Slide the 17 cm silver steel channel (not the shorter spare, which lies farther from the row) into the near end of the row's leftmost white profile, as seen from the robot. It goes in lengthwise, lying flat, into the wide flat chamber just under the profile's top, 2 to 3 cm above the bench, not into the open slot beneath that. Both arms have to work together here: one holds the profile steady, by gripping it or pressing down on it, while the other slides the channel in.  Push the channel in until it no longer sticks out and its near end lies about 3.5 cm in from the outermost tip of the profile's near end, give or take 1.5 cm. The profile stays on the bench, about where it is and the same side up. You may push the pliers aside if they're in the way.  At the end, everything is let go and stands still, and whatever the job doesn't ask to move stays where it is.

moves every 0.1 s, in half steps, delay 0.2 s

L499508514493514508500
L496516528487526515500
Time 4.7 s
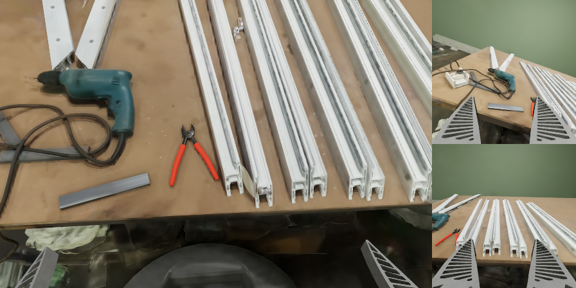C561 R567599271494536593600498508119e558559106 L439599262494533594594469517119e462562101

L501508542487532517494e382594564
L505506544489534517494e367584579
L503510542489536519493
L501512542487534519500
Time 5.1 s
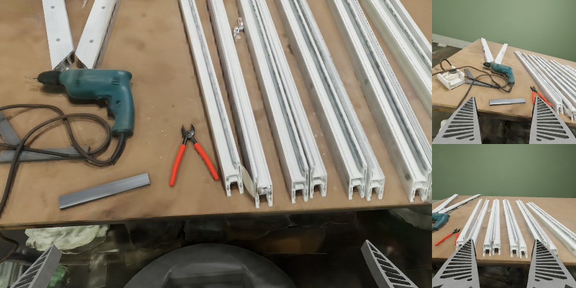C561 R567599271494536593600498508119e558559106 L438604266506542590598479503115e448573109

L499512542487534519494
L497512540487534519500e357494601
L494516538485532519495e357466597
L490518537485532521500
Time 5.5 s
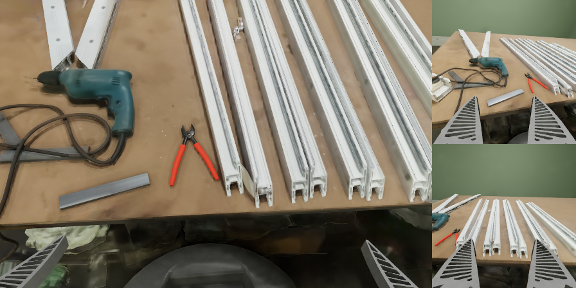C561 R567599271494536593600498508119e558559106 L438607273522553582598490481107e423582127

L488518537486532523494
L496520536485534521500
L494520536485534521494
L492514538487532521500e418386595
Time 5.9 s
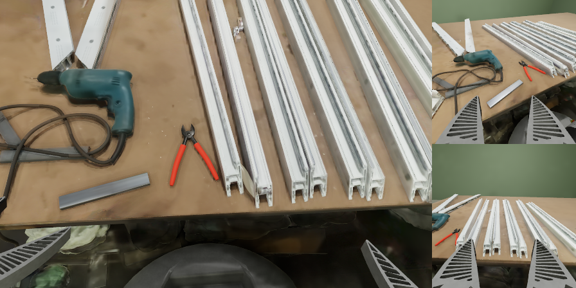C561 R567599271494536593600498508119e558559106 L438612279531565569592499460100e398572145

L492514538487532521495e432376594
L488518537487532521500
L487514539487532521494
L487510541489532521500
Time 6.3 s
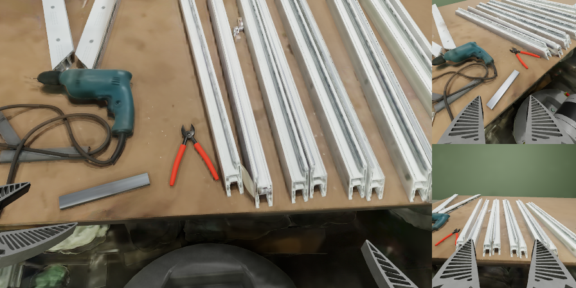C561 R567599271494536593600498508119e558559106 L438618285537577552579503439093e384552164

L485498549493532522495
L482488559495530522500
L488482565495530520494e515496603
L500482566495532518500e523508606
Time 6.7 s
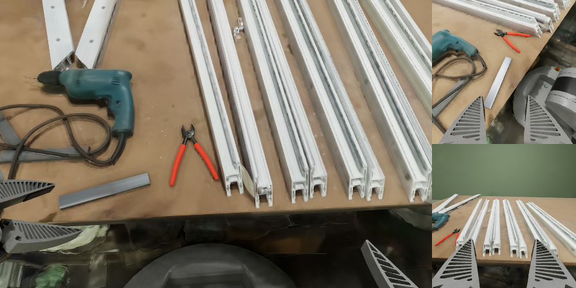C561 R567599271494536593600498508119e558559106 L438628286537587532562502422086e381536185

L516486561495532516494
L517494551493532514500
L513488539497520508500
L514492533502510504494e513476539
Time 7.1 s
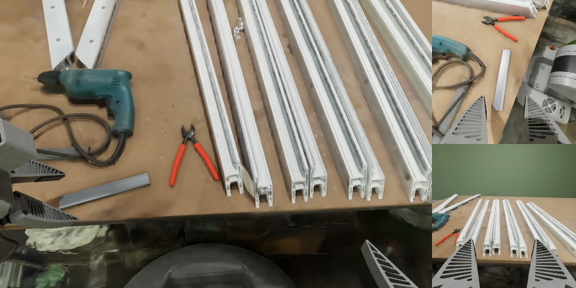C561 R567599271494536593600498508119e558559106 L437631293530594516543502410079e385536204

L511510517500508504494e510476531
L509500523500506502500
L509500519500504502500
L507506511500504502500
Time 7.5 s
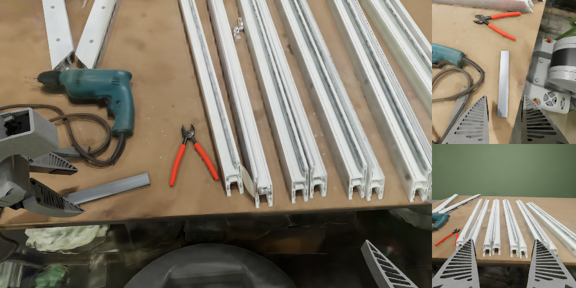C561 R567599271494536593600498508119e558559106 L439633297527596511535501406072e389534213

L508506507500504502500e507482516
L506508506500504502500e507476518
L503496516502504502500
L503498514
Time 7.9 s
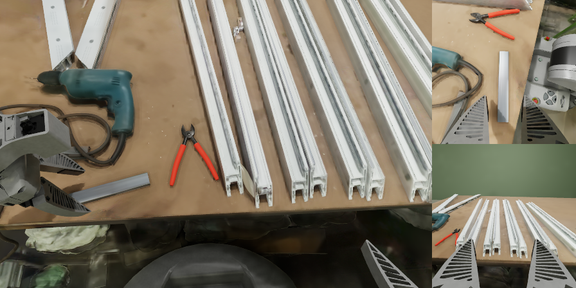C561 R567599271494536593600498508119e558559106 L441635298526596509532500405072e390533216

L504500506
Le503490508
Le504490506
L499492508
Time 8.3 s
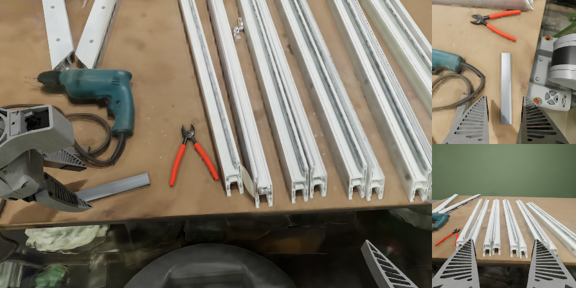C561 R567599271494536593600498508119e558559106 L442636299526596509531500405072e391531218

L500496504
hold
hold
hold
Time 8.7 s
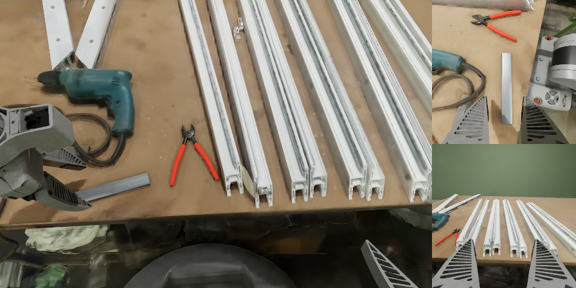C561 R567599271494536593600498508119e558559106 L442635300526596509531501405072e391530219

L504502500498502500492
L510502503500502500492
L512502505
L512504503500500502493
L512506501498500502493e507484514
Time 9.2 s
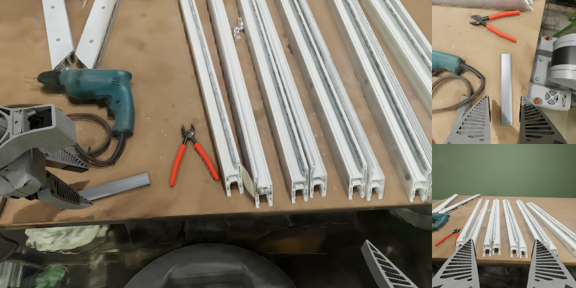C561 R567599271494536593600498508119e558559106 L443635300526596509530501405064e392530219

L512504501e507482514
L511492513502498500492
L514498507502498500492
L514506501
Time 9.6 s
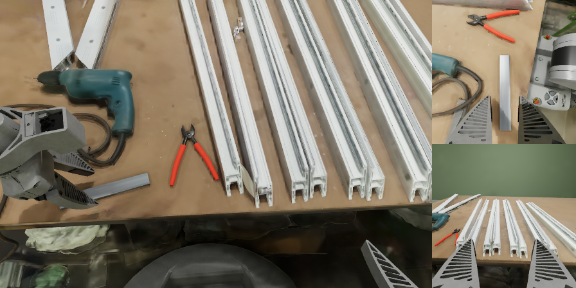C561 R567599271494536593600498508119e558559106 L445637300525597508530500405055e393529221

L514506499498500498496
L514508497e505490510
L512510497e505488510
L509500509
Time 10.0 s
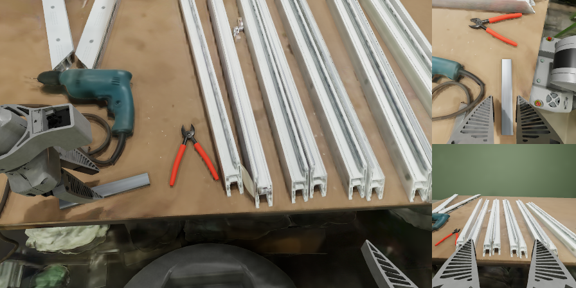C561 R567599271494536593600498508119e558559106 L447638301525596508531500405046e394529223

L510502507
L512508501
L510512499
L506516496
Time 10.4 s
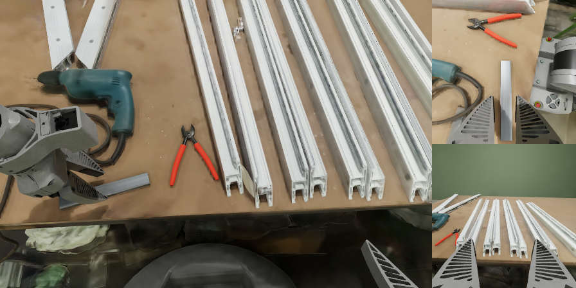C561 R567599271494536593600498508119e558559106 L448638302525596509531501405045e395528224

L504516494
L504514494
L504512494
L504510494
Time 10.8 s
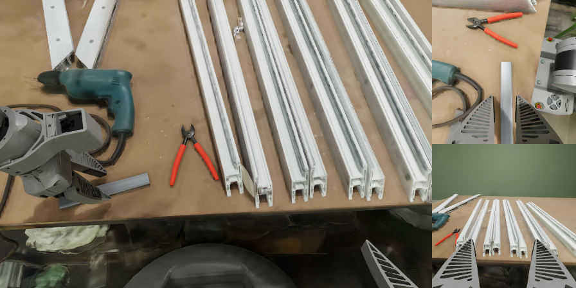C561 R567599271494536593600498508119e558559106 L449640302525596509531501405045e396529225

L504510496e504492506
L502510496e504492506
L500500500
L500500500
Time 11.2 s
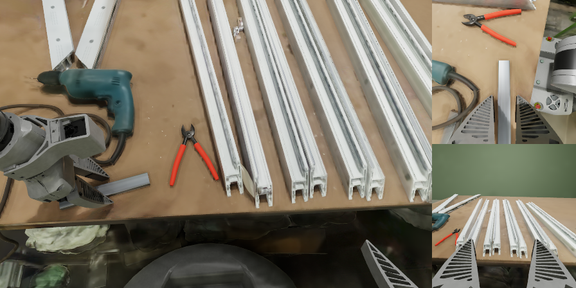C561 R567599271494536593600498508119e558559106 L449643301525596508531500405045e396529225

hold
hold
L502500498498500500460
L502500498498500500460
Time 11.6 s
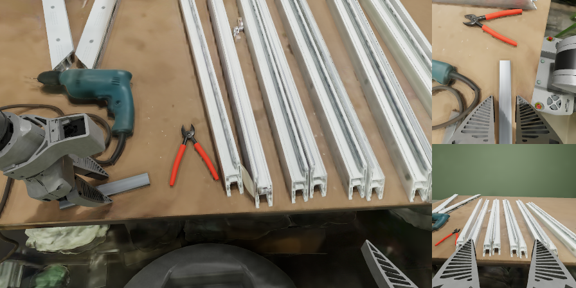C561 R567599271494536593600498508119e558559106 L449642301525596509531500405045e396528225

L502500500500500500475
L500500498500500500476
L500500498500500500476
L500500498500500500476
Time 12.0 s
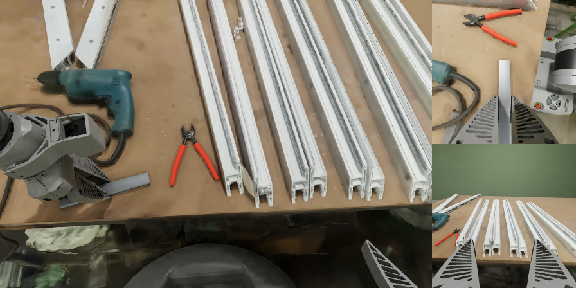C561 R567599271494536593600498508119e558559106 L449642301525596508531500405024e396528226

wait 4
L500498500500516500490
L500496500500532500490
L498494506502540500490
L499494508502540500490
L499496508502540500490
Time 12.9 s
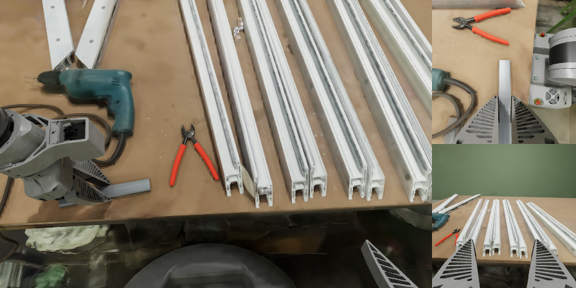C561 R567599271494536593600498508119e558559106 L449643300526596504517499401024e397528226

L502500506502540500490
L502500506500524500527e517486519
L500498506500508500527e509486513
L499496508502502500524
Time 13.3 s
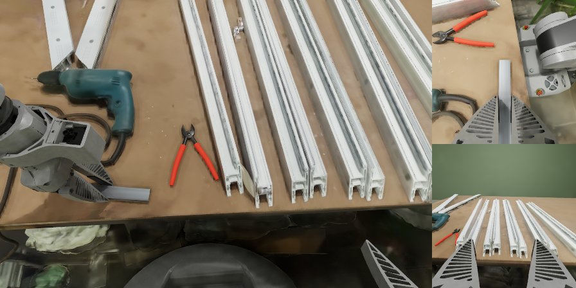C561 R567599271494536593600498508119e558559106 L450643300527596497491499400025e399527229

L500500500500500500505
L500500500
hold
hold
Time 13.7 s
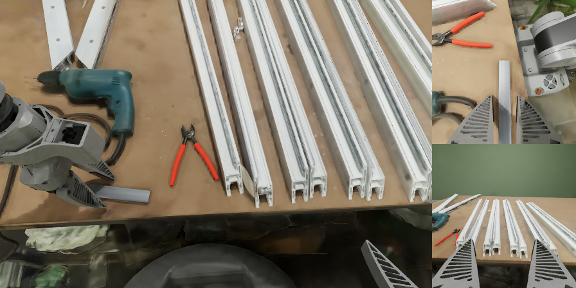C561 R567599271494536593600498508119e558559106 L450642300527596496490499401048e400526230

hold
hold
L498462504502498498500
L495422510502496498500
L491422517504482494500
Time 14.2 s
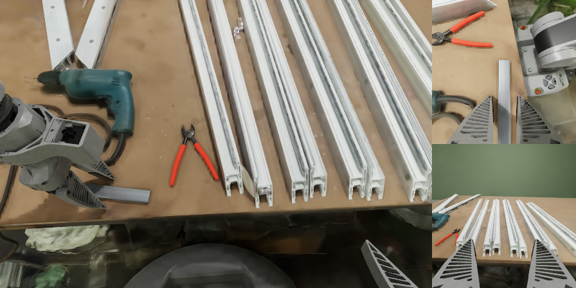C561 R567599271494536593600498508119e558559106 L450641300527596496490498401049e400525230

L491442521507470488500
L485458517507466486500e467474458
L483464515507464488500e469474458
L480458523509464489500
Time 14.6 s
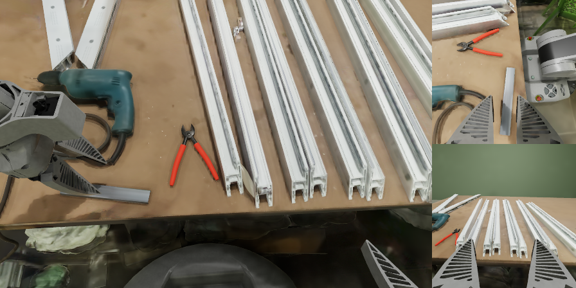C561 R567599271494536593600498508119e558559106 L449629302534594502504501400049e395521224

L480458523509466489500
L479466521507466488500
L479470519505466488500
L479472521505466486500
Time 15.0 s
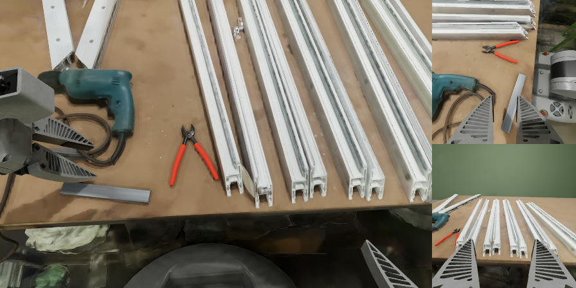C561 R567599271494536593600498508119e558559106 L447620307540590517528505404049e389517216

L478472523507466486500
L476476523505466488500
L477478521505466488500
L476478523505466488500
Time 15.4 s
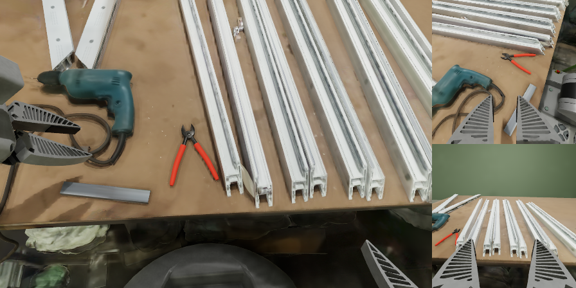C561 R567599271494536593600498508119e558559106 L444614312544584531551505414049e386516209

L474478522505466488500
L474478524505466488500
L476480525507466488500
L483492513504480494500
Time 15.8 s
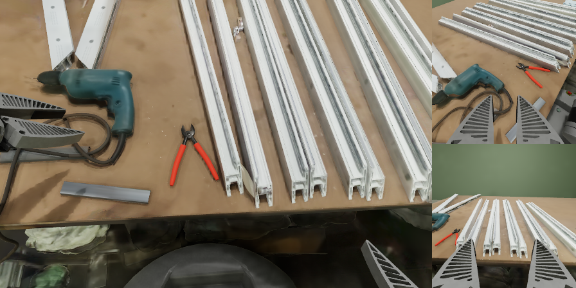C561 R567599271494536593600498508119e558559106 L441608317543578545571502429049e383516203

L492500501e499510492
hold
L499518490
L498512494
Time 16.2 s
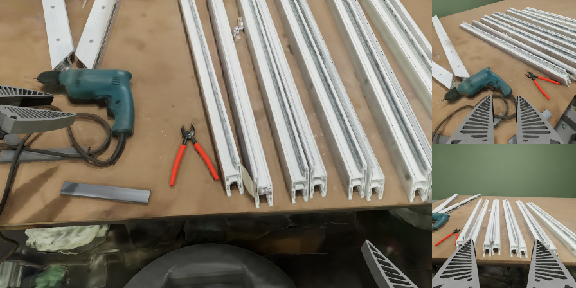C561 R567599271494536593600498508119e558559106 L439604321540575553579501438049e382516200

L498504498
hold
hold
R494500502e500504502
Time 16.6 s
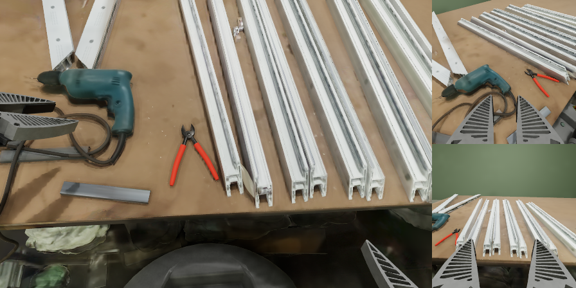C561 R567599271494536593600498508119e558560106 L438606319540576552579501438049e382517200

R477504509502496504500e502512506
R455506519503490510500e505528516
R428506531505486516500e508544527
R401504540507482518500e510556535
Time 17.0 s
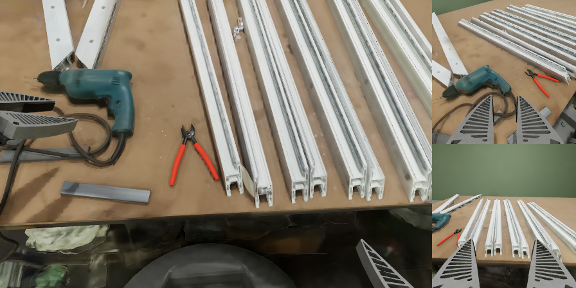C561 R565600272491535593600500509119e559561107 L438606320540576552579501438049e382517200

R377502544509476521500e513564545
R357496547511470523500e514572557
R339490548511466523500e518578569
R321482542511462521500e519582581
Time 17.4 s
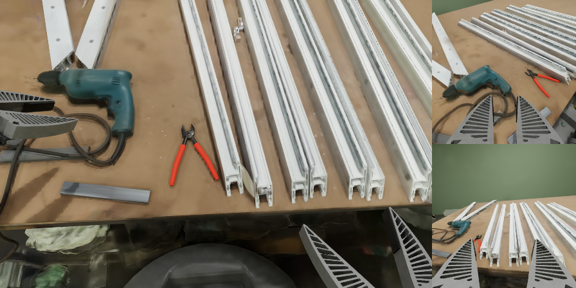C561 R543601279474529592596513524119e561572114 L438606320540576552579501438049e382517200

R309478534513456519500e520582593
R302474523513452515500e521578606
R303474511513450511500e524574618
R308480497512448507500e526566626
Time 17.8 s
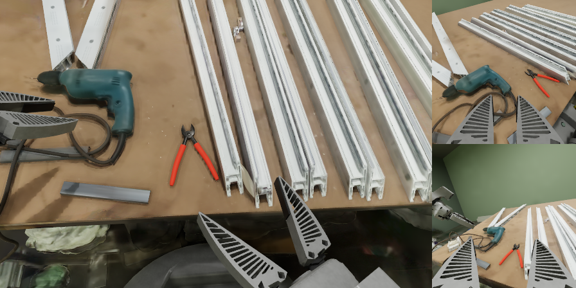C561 R506599286445517582583524551119e564586130 L438606320540576552579501438049e382517200

R323492484512448499500e527554634
R339506477512448493500e527544640
R361522473511450489500e529530646
R389540477509454483500e528518648
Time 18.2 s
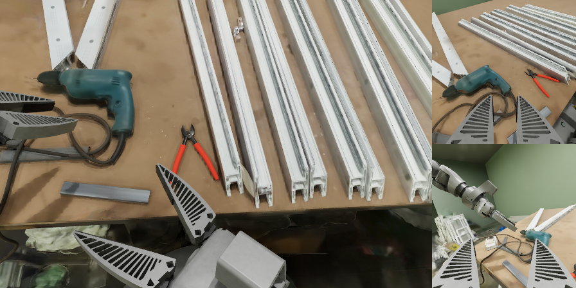C561 R467597282419509557558522579119e569598154 L438606320540576552579501438049e382517200

R419554487510458477500e531504646
R448566501510462473500e529492644
R475574516508466470500e529480638
R502578532506474470500e530470630
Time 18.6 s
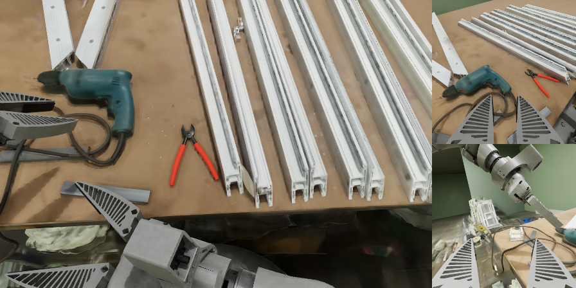C561 R444606275406518529531513594119e574601181 L438606320540576552579501438049e382517200

R525574548506480468500e530462618
R544568561506484468500e529456608
R555558572506490470500e526452596
R563548576506494472500e525452584
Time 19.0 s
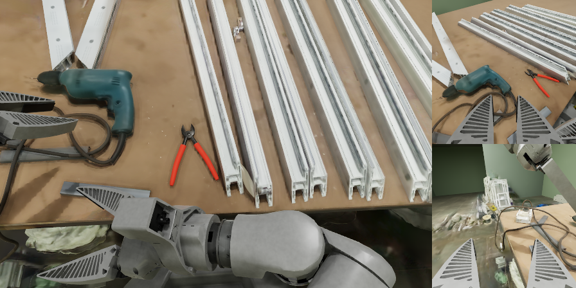C561 R444623279408537512515506599119e580596204 L438606320540576552579501438049e382517200

R565536574504496476500e521454572
R564524570503498480500e518458557
R554516560503500484500e515464545
R541510545501502488500e512474531
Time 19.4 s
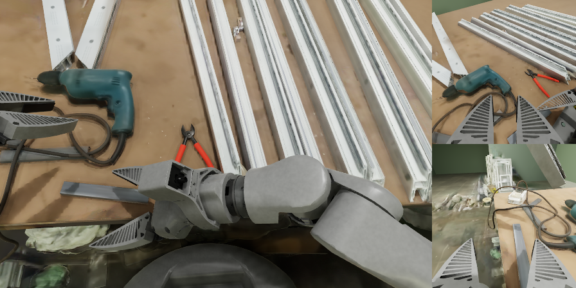C561 R456633291415552508510501599119e584587219 L438606320540576552579501438049e382517200

R526504528501502492500e507484518
R511502513e503492508
R504502502
hold
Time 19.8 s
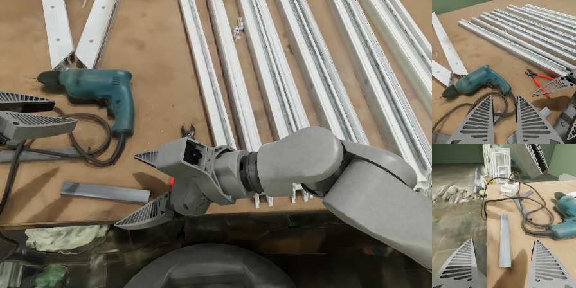C561 R462635299419558509511499599119e586583225 L438606320540576552579501438049e382517200

hold
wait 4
R496502500500500500480
R492504501500500500480
R488504501500500502492
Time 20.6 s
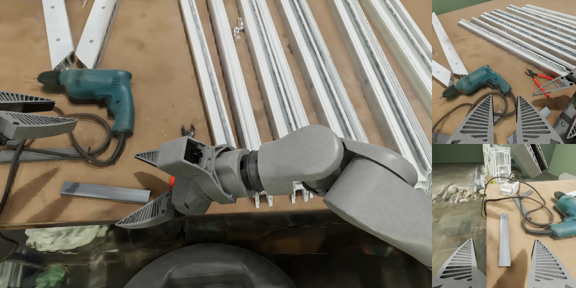C561 R463635299419558509511499599119e586582226 L438606320540576552579501438049e382517200

R486502503500500502481
R486502503500498500480
R486500503502498500491
R486498505502500500481
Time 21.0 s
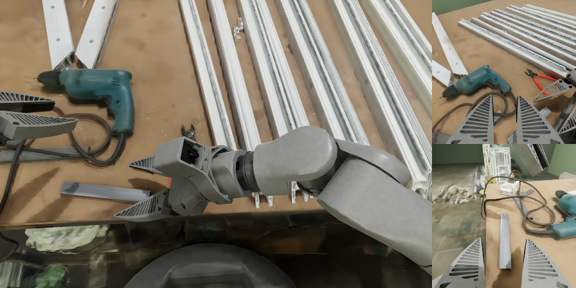C561 R461636299419558508511501599081e585583226 L438606320540576552579501438049e382517200

R486502503502500500480
R488504503502500500491
R490504505502500500490
R488504505502500500489
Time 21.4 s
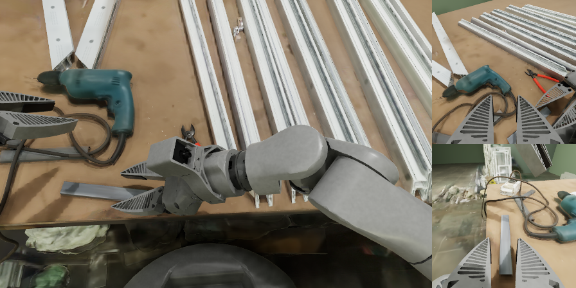C561 R459637299419558508510501599055e583583227 L438606320540576552579501438049e382517200

R488504505502500500494
R488504503
R490504505
R490504505
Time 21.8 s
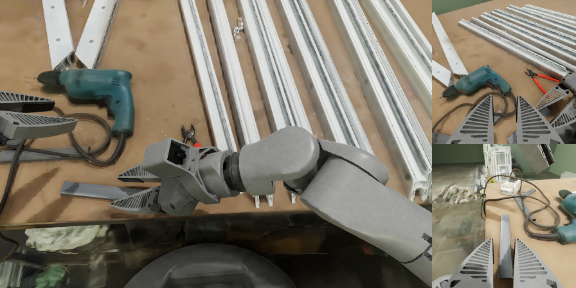C561 R457638299419558508510501599043e581583227 L438606320540576552579501438049e382517200

R492506503
R492508503
R494508504
R496508502
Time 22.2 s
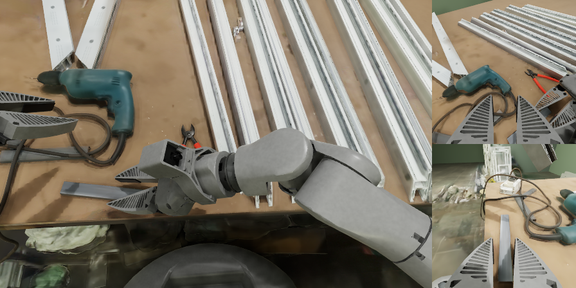C561 R455639300419558508510501599043e579583227 L438606320540576552579501438049e382517200

R498508502
R498508502
R498508500
R498506498
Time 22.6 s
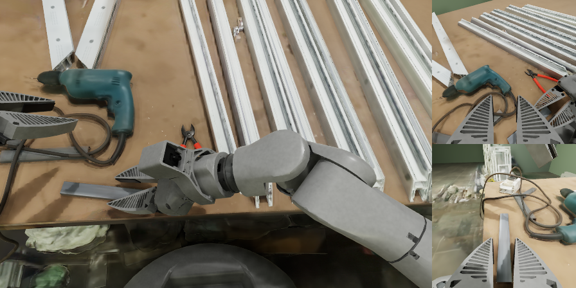C561 R455641300419558508510500599043e579584227 L438606320540576552579501438049e382517200

R498508498
R498508498
R498508498
R498508498
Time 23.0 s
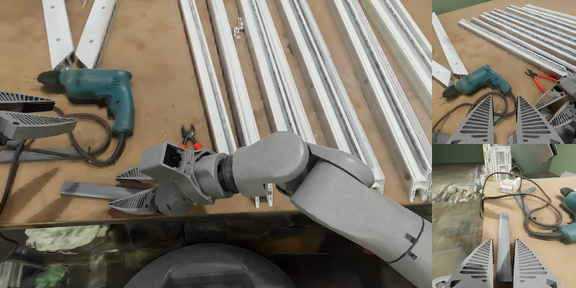C561 R455642300419558508510500599043e578584227 L438606320540576552579501438049e382517200

R498508500
R496508500
R500500500
R500500500
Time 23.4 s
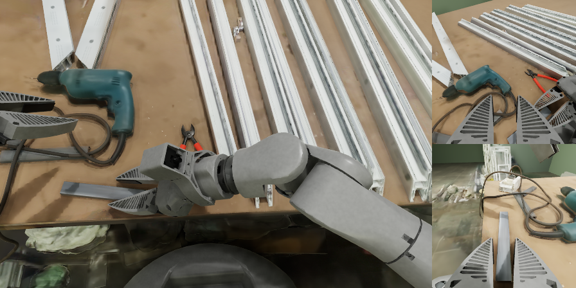C561 R455642300419558508510500599043e578584227 L438606320540576552579501438049e382517200

hold
hold
R500500500500500500460
R500500500500500500460
R500500500500500500475
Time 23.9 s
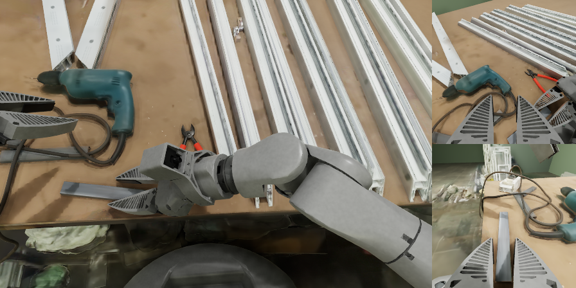C561 R455642300419558508510500599034e578584227 L438606320540576552579501438049e382517200

R500500500500500500476
R500500500500500500476
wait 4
R519482491500506500490
R539462481500512500490
R540466475498510500490
R548482467498518498490
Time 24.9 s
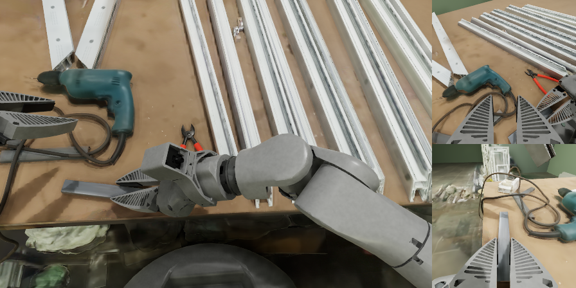C561 R457639300419558511513499599025e581585225 L438606320540576552579501438049e382517200

R558484468498528498490
R547498463496520498490
R543506463496518498490 L530502498500500500490
R546496469498524500490 L560506498500500500490
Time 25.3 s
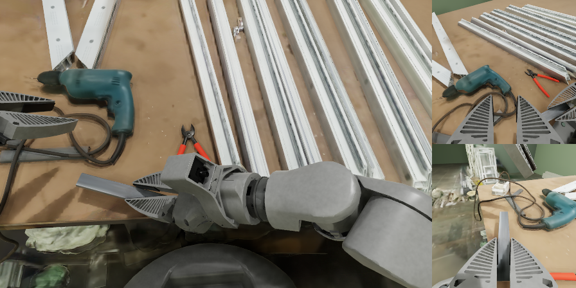C561 R467633296422559522527499596025e592587216 L438606320540576552579501438049e382517200

R545500463496522500490 L572506495498502498494
R545506459494522498490 L572508501498502500491
R549502463496524498490 L573510511500500500490e513534539
R545504461496522498490 L575510513500502498495e515538539
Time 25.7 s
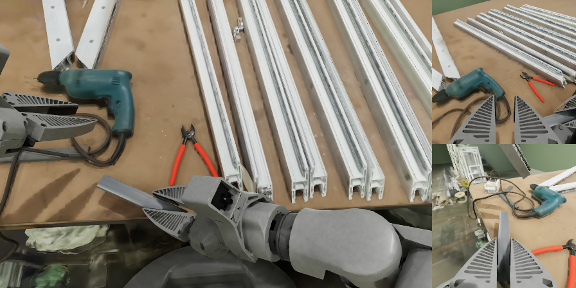C561 R476632292427559534543500591025e598589205 L448607320539576552579501438036e384519203

R545506459496522500490 L576532503494502498490
R549504461496524500490 L571526515496500500490
R545506459496522500490 L569516523500500500495
R543506461496522500490 L569518523500500498491
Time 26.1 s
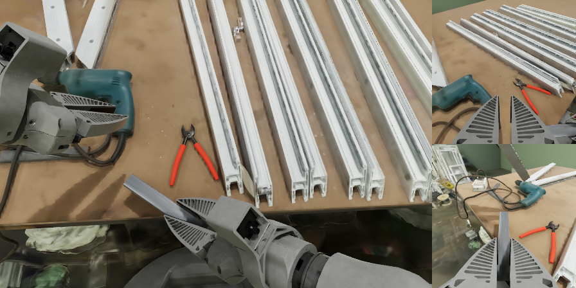C561 R487631288435560546558500582025e600592192 L462609323539576552579501438021e387524211

R545504463496524500490 L569524525498500498491
R543506463496524500490 L565524522
R542506465496522500490 L565524524498502500492
R544504467496524500490 L566524528498500500492
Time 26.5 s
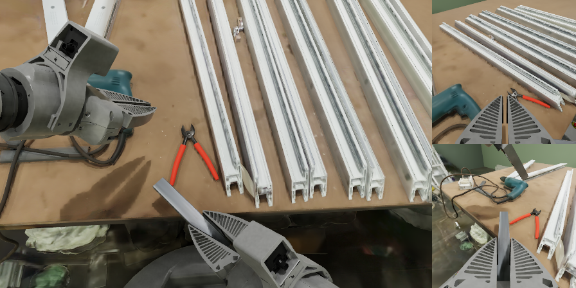C561 R498631283445561557571499570025e600593178 L474613328539576552579501439007e393529221

R542504469496524500490 L560522530e545532543
R542506469496524502490e498490438 L562526528e546534539
R546506473496524502490e504486440 L560536526
R543504479498522502490 L555534524
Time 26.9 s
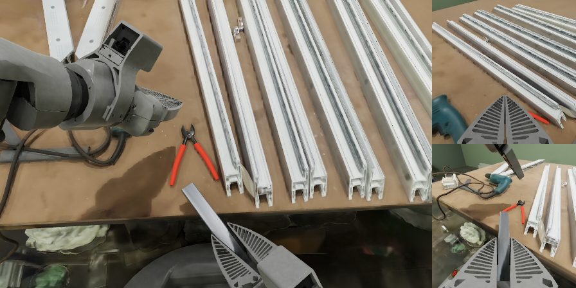C561 R508631278456563565582499557025e597594164 L486617334539576552579501439000e401534230

R525502484498512502490 L535518516
R522502493500508500490 L527516514
R524502500500508500490 L523520514
R524504502500508500490 L523520512
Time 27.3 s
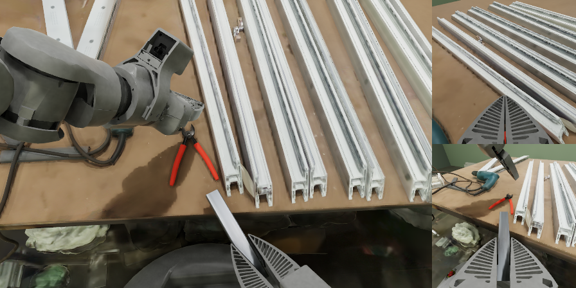C561 R516633275464564568589500546025e598591156 L495623337540576551579500438000e409538235

R520502501500508502490 L519518509
R516500501500506502490 L515516509
R514502501 L512514507
R510500501500504500490 L510512505
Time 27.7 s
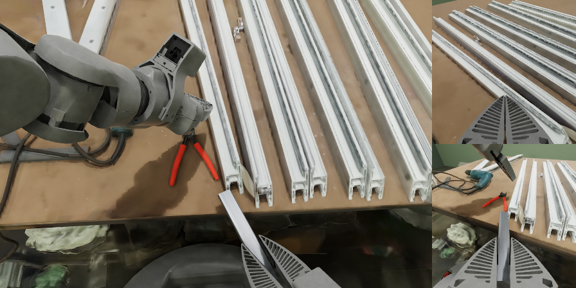C561 R521634275468564570591500542025e598590153 L499626339540576551579500438000e413539238

R508500501 L508512505
R508502501500504500490 L508510505
R508502499 L508510505
R508500501 L508510503
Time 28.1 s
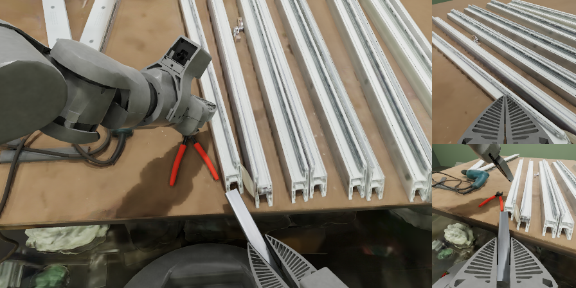C561 R523634275469564570592500540025e598590151 L501627340540576551579500439000e415540239

R504498502 L504508502
L500504502
hold
hold
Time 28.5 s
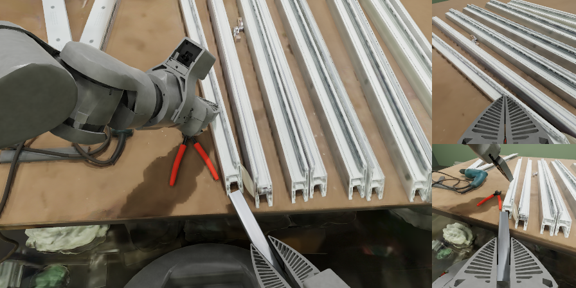C561 R524635275470564571592500539025e599589150 L503628341540576551579500439000e416541239

hold
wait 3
R498500504 L500504502
R493500508 L500508502
R491498509 L502510502
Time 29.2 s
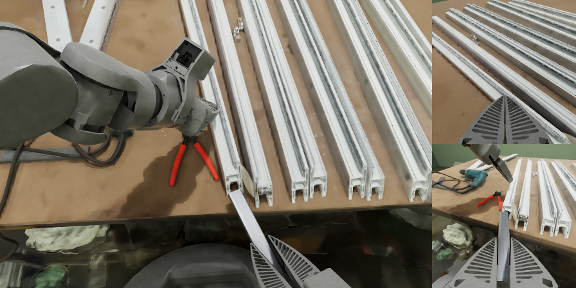C561 R524634275470564571592500539025e599589151 L502629341539576551579500439000e416541239

R489500507 L502510502
R489500507 L502510502
R489500507 L502510502
R489500507 L502512502
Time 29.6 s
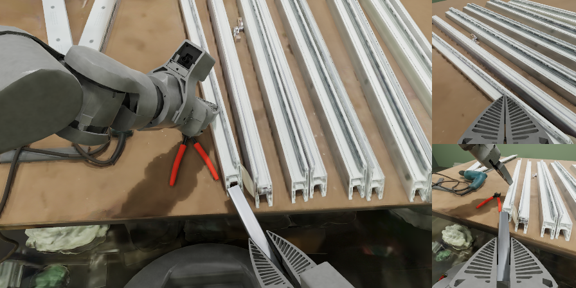C561 R523634277470564571592500539025e597591152 L503630342539576551579501439000e417541240

R489502507500500502490 L502512500
R493502508 L500510500
R499500510 L500508498
R501498510 L500506498
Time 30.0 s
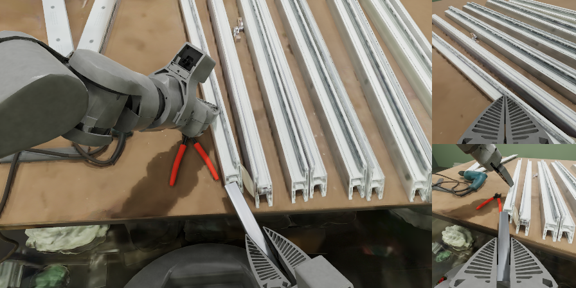C561 R522634279470564571592500539025e596592154 L503632342539576551579501439000e417542240

R501498508 L498508496
L498510496
L496510494
L496510494
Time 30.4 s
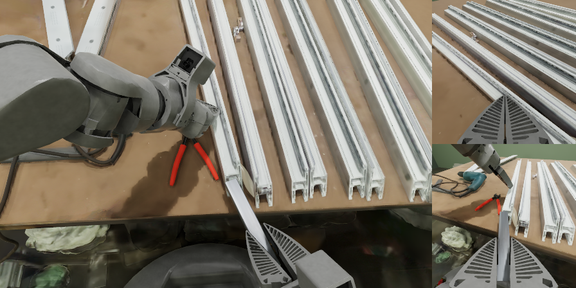C561 R522634280470563571592500538025e596592155 L503633342539576551579500439000e418542240

L495512492
L500500500
L500500500500500500500
hold
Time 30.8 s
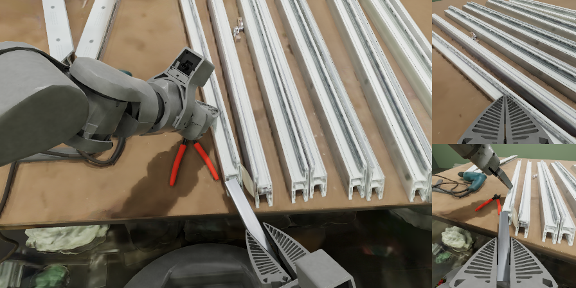C561 R522634280470563571592501539025e596592155 L503634342540576552579500439000e417543239

hold
L496506496
L494510494
L495512492
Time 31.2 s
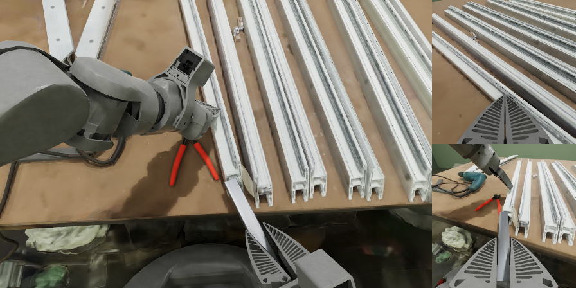C561 R522634280470563571592501539025e596592155 L503634342540576552579500439000e417543240

L493514491
L493514491
L493514491
L493514491
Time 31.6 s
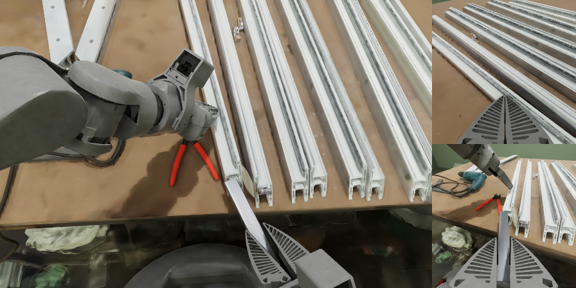C561 R522634280470563571592501539025e596593156 L503634342541575553579500439000e416543239

L493514491
L493514491
L493514491
L493514491
L493514491
R504500504 L493514491
R505502508 L493514491
R505504508500498498490 L493514491
R505502508 L493514491
R507500511 L493514491
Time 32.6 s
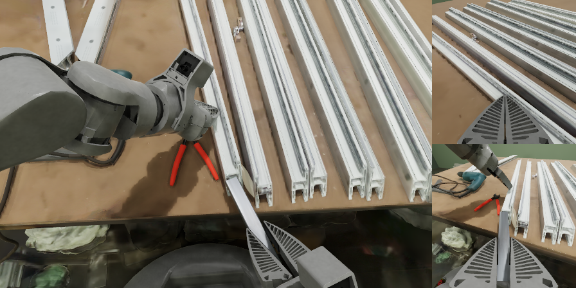C561 R523634281470564571592501539025e596593156 L503634342541575553579500439000e416543239

R506500506 L493514491
R504500504 L493514491
R502502504 L493514491
R504502506 L493514491
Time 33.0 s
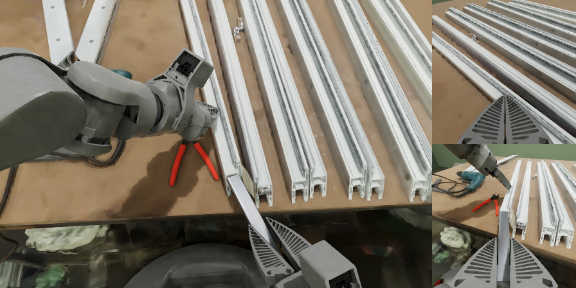C561 R524634283470564571592500539025e596593158 L503634342541575553579500439000e416543239

R504500506 L493514491
R502502504 L493514491
R500506504 L493514491
R496506502500506500490 L493514491
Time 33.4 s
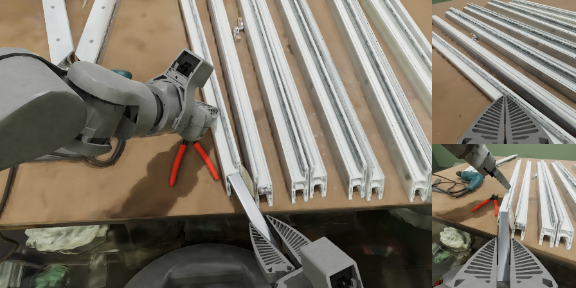C561 R524635284469564571592500539025e596593158 L503634342541575553579500439000e416543239

R492504501502510500490 L493514491
R494502502502508500490 L493514491
R494500502500508500490 L493514491
R492500503500508500490 L493514491
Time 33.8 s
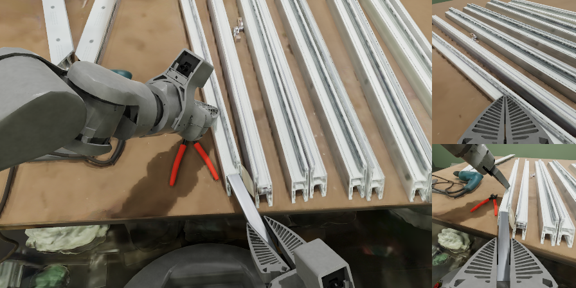C561 R523636284472564572593500536025e593594158 L503634342541575553579500439000e416543239

R494500504500508498490 L493514491
R494502506502508498490 L493514491
R492502505502508500490 L493514491
R492500505502508502490 L493514491
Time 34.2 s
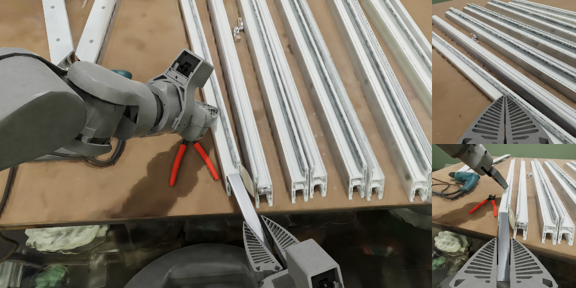C561 R522636284476564573595500531025e589596157 L503634342541575553579500439000e416543239

R491500507502508500490 L493514491
R491500509504508500490e465506488 L493514491
R493500512504508502490e465504486 L493514491
R496500504 L493514491
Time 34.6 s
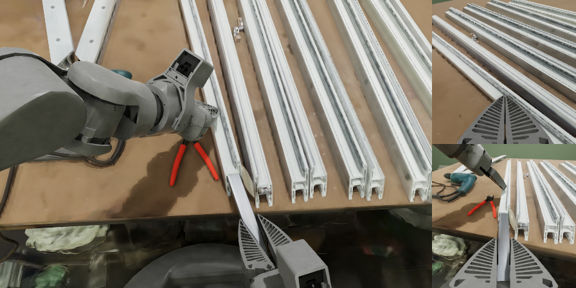C561 R520636285480563575596500526025e584597156 L503634342541575553579500439000e416543239

L493514491
L493514491
L493514491
L493514491
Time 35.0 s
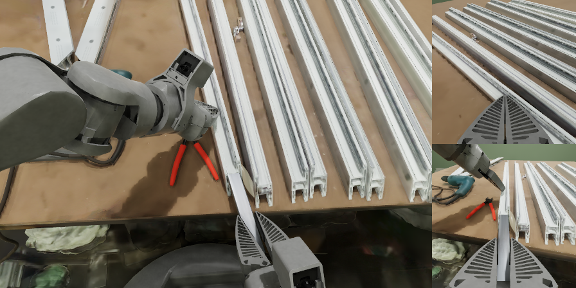C561 R519636287481562576597500524025e580598155 L503634342541575553579500439000e416543239

L493514491
L493514491
L493514491
R498500506502502500508 L493514491
R495502512 L493514491
R493502516502504500500 L493514491
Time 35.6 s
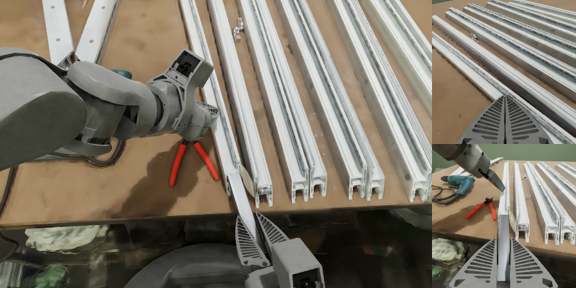C561 R519636286481561577597500523025e580598155 L503634342541575553579500439000e416543239

R491500519e468506502 L493514491
R493498522e468506504 L493514491
R493500520500502500500 L493514491
R497500522 L493514491
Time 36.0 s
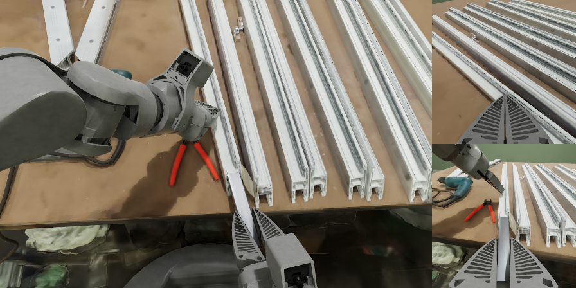C561 R518636289483560578598500521025e577598155 L503634342541575553579500439000e416543239

R495500522 L493514491
R495500522 L493514491
R495500522 L493514491
R495500520502500500500 L493514491
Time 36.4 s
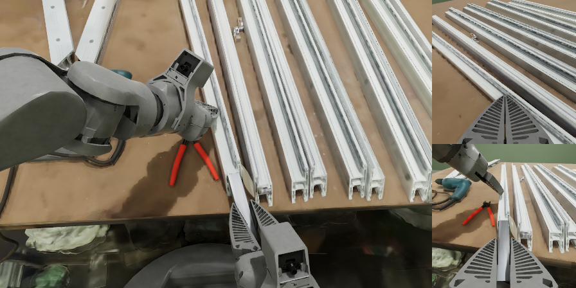C561 R517636293484560578598500520025e573599158 L503634342541575553579500439000e416543239

R495500520e487504509 L493514491
R495500522e483504511 L493514491
R493500522 L493514491
R496500524 L493514491
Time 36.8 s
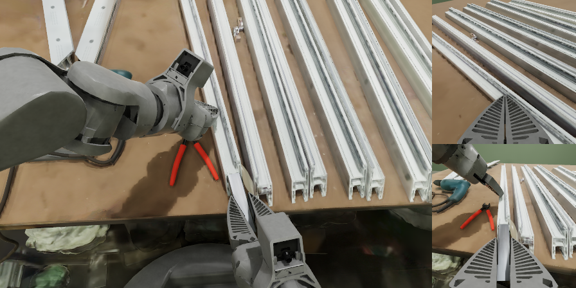C561 R516636296484560579598500520025e571600160 L503634342541575553579500439000e416543239

R496500524 L493514491
R496500524 L493514491
R497500522 L493514491
R497500514 L493514491
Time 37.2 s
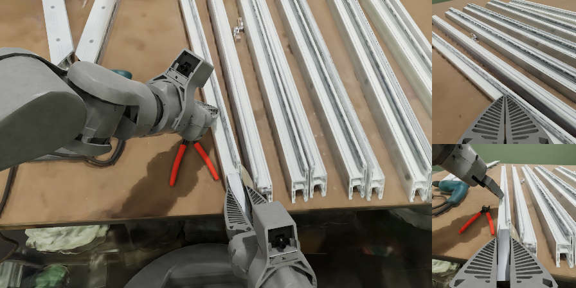C561 R515637300484560579598500520025e569601163 L503634342541575553579500439000e416543239

R497500512 L493514491
R495500514 L493514491
R495500516502500502500 L493514491
R495500514 L493514491
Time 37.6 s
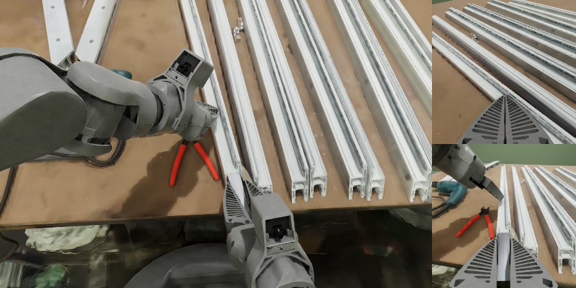C561 R515637302484559579598499520025e568601166 L503634342541575553579500439000e416543239

R497500514 L493514491
R495498514 L493514491
R495498512 L493514491
R497498508 L493514491
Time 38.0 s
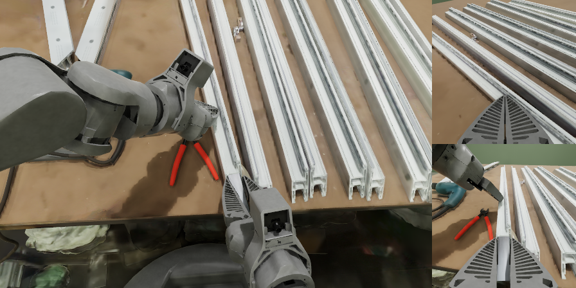C561 R515637305484559579598500519025e567601167 L503634342541575553579500439000e416543239

R498500504 L493514491
L493514491
L493514491
L493514491
L493514491
L493514491
L493514491
R498500500500500500514 L493514491
R500500500500500500512 L493514491
R500500498500500500507 L493514491
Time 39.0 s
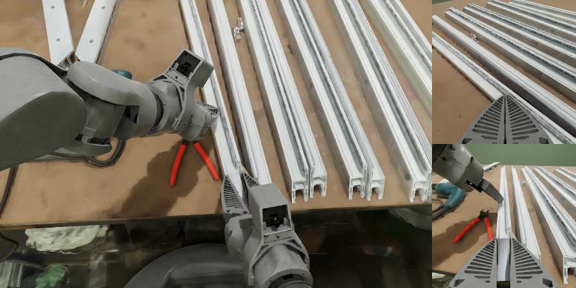C561 R514637306484559579598500520028e567602169 L503634342541575553579500439000e416543239

L493514491
L493514491
L493514491
R503488480498500500500 L493514491
R507476460 L493514491
R512480447496500500479 L493514491
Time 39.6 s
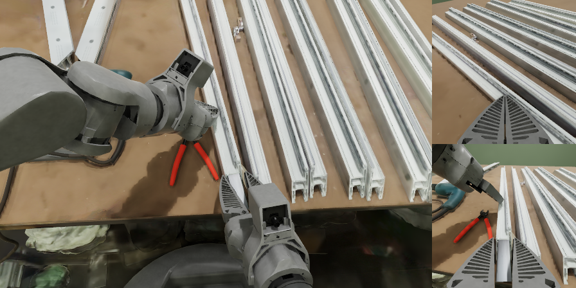C561 R514636306484559579598500520036e567601168 L503634342541575553579500439000e416543239

R514490445494500498478 L493514491
R510498465496500498491 L493514491
R508502468498500500488 L493514491
R510504467498500500486 L493514491
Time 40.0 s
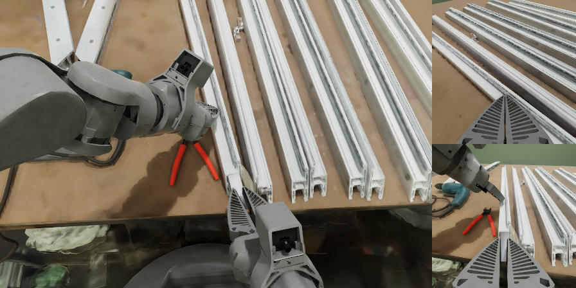C561 R515632297484560578598500520013e567601162 L503634342541575553579500439000e416543239

R512502467 L493514491
R510502477 L493514491
R509510487498500498500 L493514491
R507514490 L493514491
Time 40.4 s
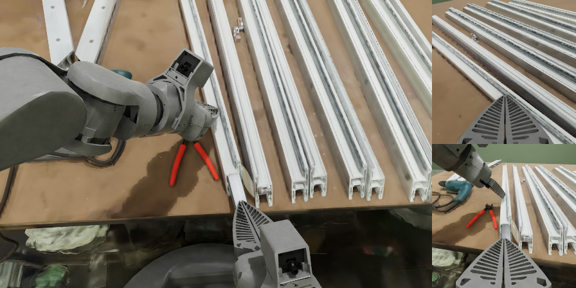C561 R516632291483561577598500521000e569600158 L503634342541575553579500439000e416543239

R507514492 L493514491
R505514492 L493514491
R503514492e495496488 L493514491
R503514492498500500500e495496488 L493514491
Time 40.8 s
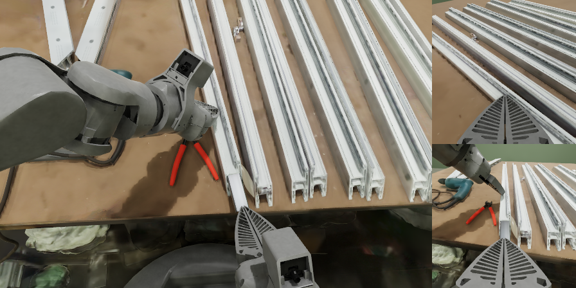C561 R517634289484562577598499521000e570599156 L503634342541575553579500439000e416543239

R501516490 L493514491
R502512494 L493514491
R502506496 L493514491
L493514491
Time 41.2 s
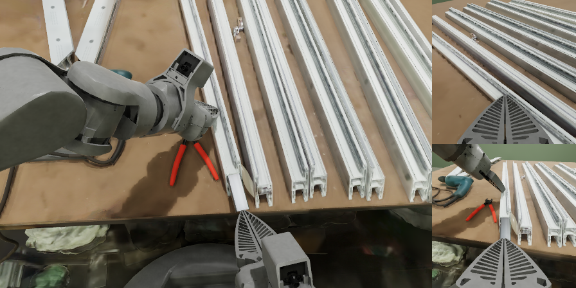C561 R517636288484562577598499521000e570598154 L503634342541575553579500439000e416543239

L493514491
L493514491
L493514491
L493514491
L493514491
L493514491
R499500508 L493514491
R499500516 L493514491
R499498520 L493514491
R497498520 L493514491
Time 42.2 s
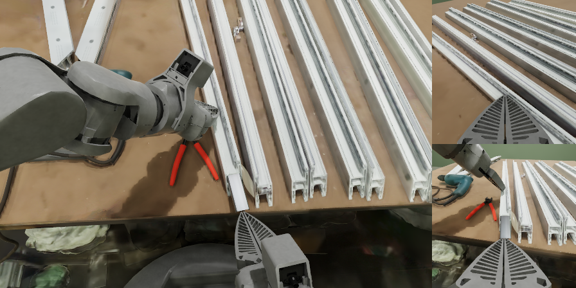C561 R517637288484562576598500521000e570598154 L503634342541575553579500439000e416543239

R495500520 L493514491
R495500522 L493514491
R495500522 L493514491
R495498520 L493514491
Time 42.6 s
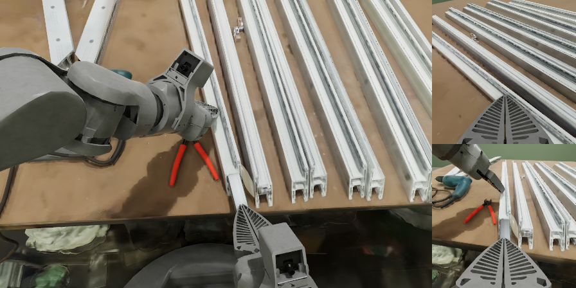C561 R517637291484562577598499521000e569599157 L503634342541575553579500439000e416543239

R497498520 L493514491
R497500520 L493514491
R495500520 L493514491
R495500520 L493514491
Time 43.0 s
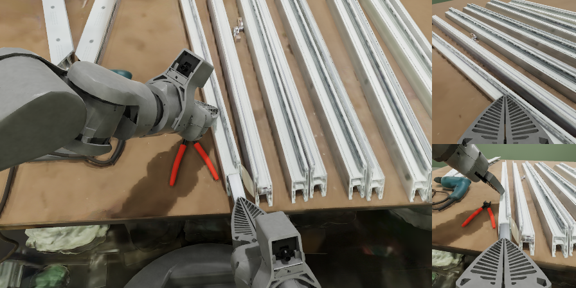C561 R516637295484562577598499521000e567600160 L503634342541575553579500439000e416543239

R495498520 L493514491
R497498520 L493514491
R495500520 L493514491
R495500520 L493514491
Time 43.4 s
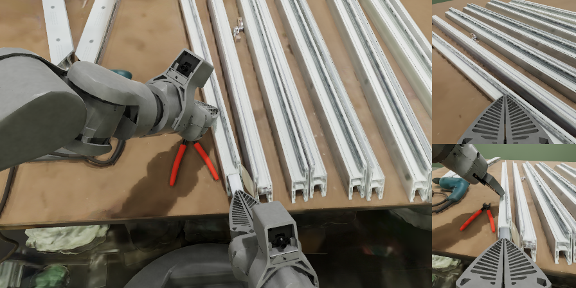C561 R515637298484562577598499521000e565601164 L503634342541575553579500439000e416543239

R495500520 L493514491
R495498520 L493514491
R495498520 L493514491
R495498520 L493514491
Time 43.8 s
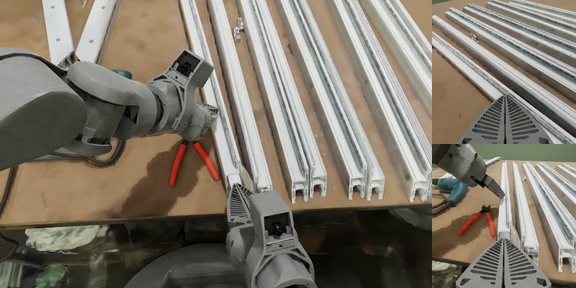C561 R515637302484562577598499521000e564601167 L503634342541575553579500439000e416543239

R497500520e502502528 L493514491
R497500518e502502528 L493514491
R501500516 L493514491
R497498512 L493514491
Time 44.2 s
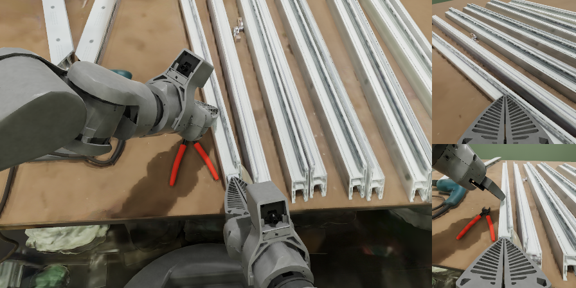C561 R514637305484562576598500521000e563602171 L503634342541575553579500439000e416543239

R497498512 L493514491
R495498512 L493514491
R495498510 L493514491
R495498508 L493514491
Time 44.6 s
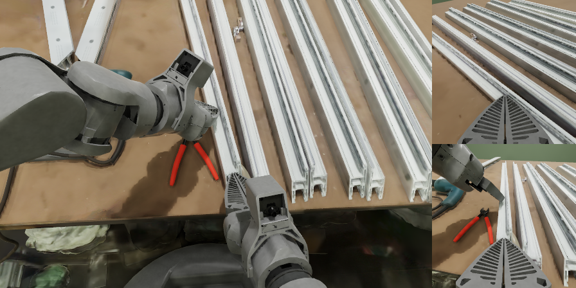C561 R514637307484562577598499521000e563602173 L503634342541575553579500439000e416543239

R495498508 L493514491
R496498506 L493514491
R496500504 L493514491
L493514491
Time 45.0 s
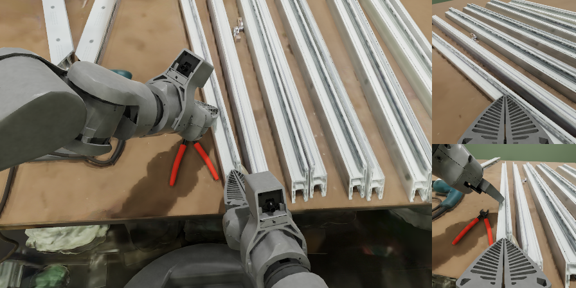C561 R513637309484562577598499521000e563602174 L503634342541575553579500439000e416543239

L493514491
L493514491
L493514491
L493514491
L493514491
L493514491
R506488472 L491484489
R512476445 L489454489
R513486455 L492458495
R515484455498500500527 L488450495500500500527
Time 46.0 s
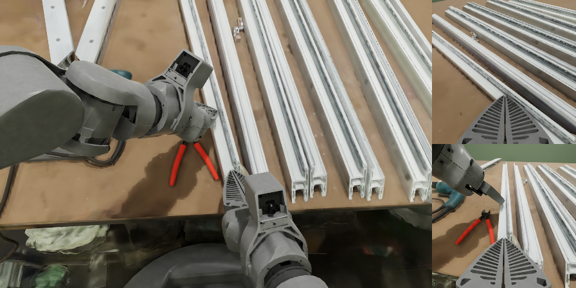C561 R513634306484562577598500521000e563602173 L502632341540576552579500439000e415542238

R517470447498502498527 L481440485500500500527
R516456439498502498540 L465434480502500500540
R512450441498500500536 L454446471500500500536
R508470464500500502524 L467470482500500500525
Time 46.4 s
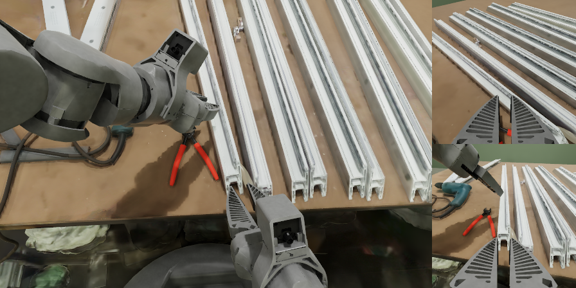C561 R516629296484562577598499521029e563601165 L499622338540576552579500438029e411539237

R505492486500500500509 L484488497500500500509
R504502498 L498496500
L498496500e500508498
Le500508498
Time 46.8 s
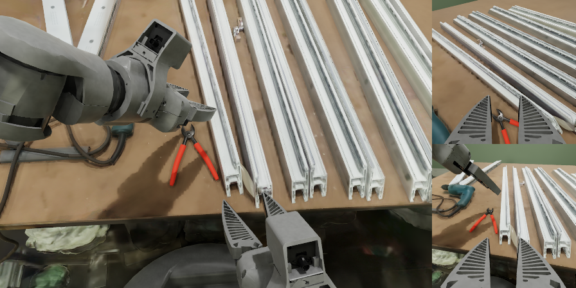C561 R516624291484563576598500521059e561600161 L495617336540576551579500438058e406536234

L502502496
hold
hold
hold
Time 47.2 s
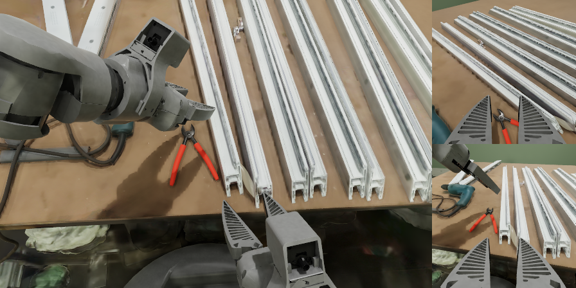C561 R517624291484563576598500521059e561600161 L494617336540576552579500438058e406537234

hold
hold
hold
hold
hold
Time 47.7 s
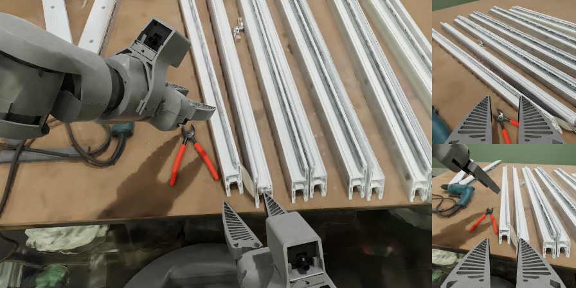C561 R517624291484563576598499521059e561600161 L494617336540576551579500438058e406537234

hold
hold
hold
hold
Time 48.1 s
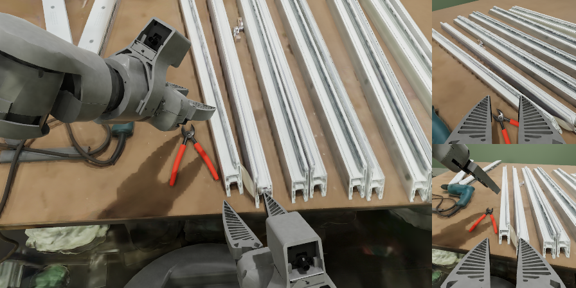C561 R517624291484563576598499521059e561600161 L494617336540576551579500438058e406537234

hold
hold
hold
hold
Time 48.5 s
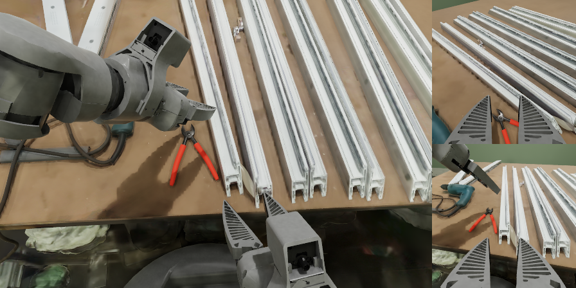C561 R517624291484563576598499521059e561600161 L494617336540576551579500438058e406537234

hold
hold
hold
hold
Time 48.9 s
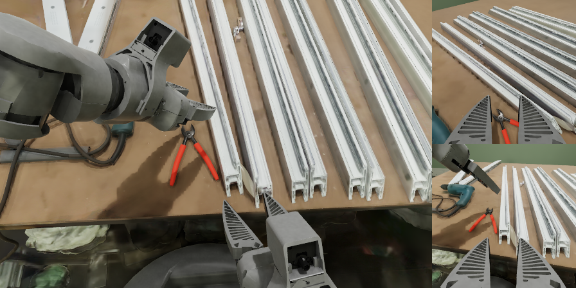C561 R517624291484563576598499521059e561600161 L494617336540576551579500438058e406537234

done
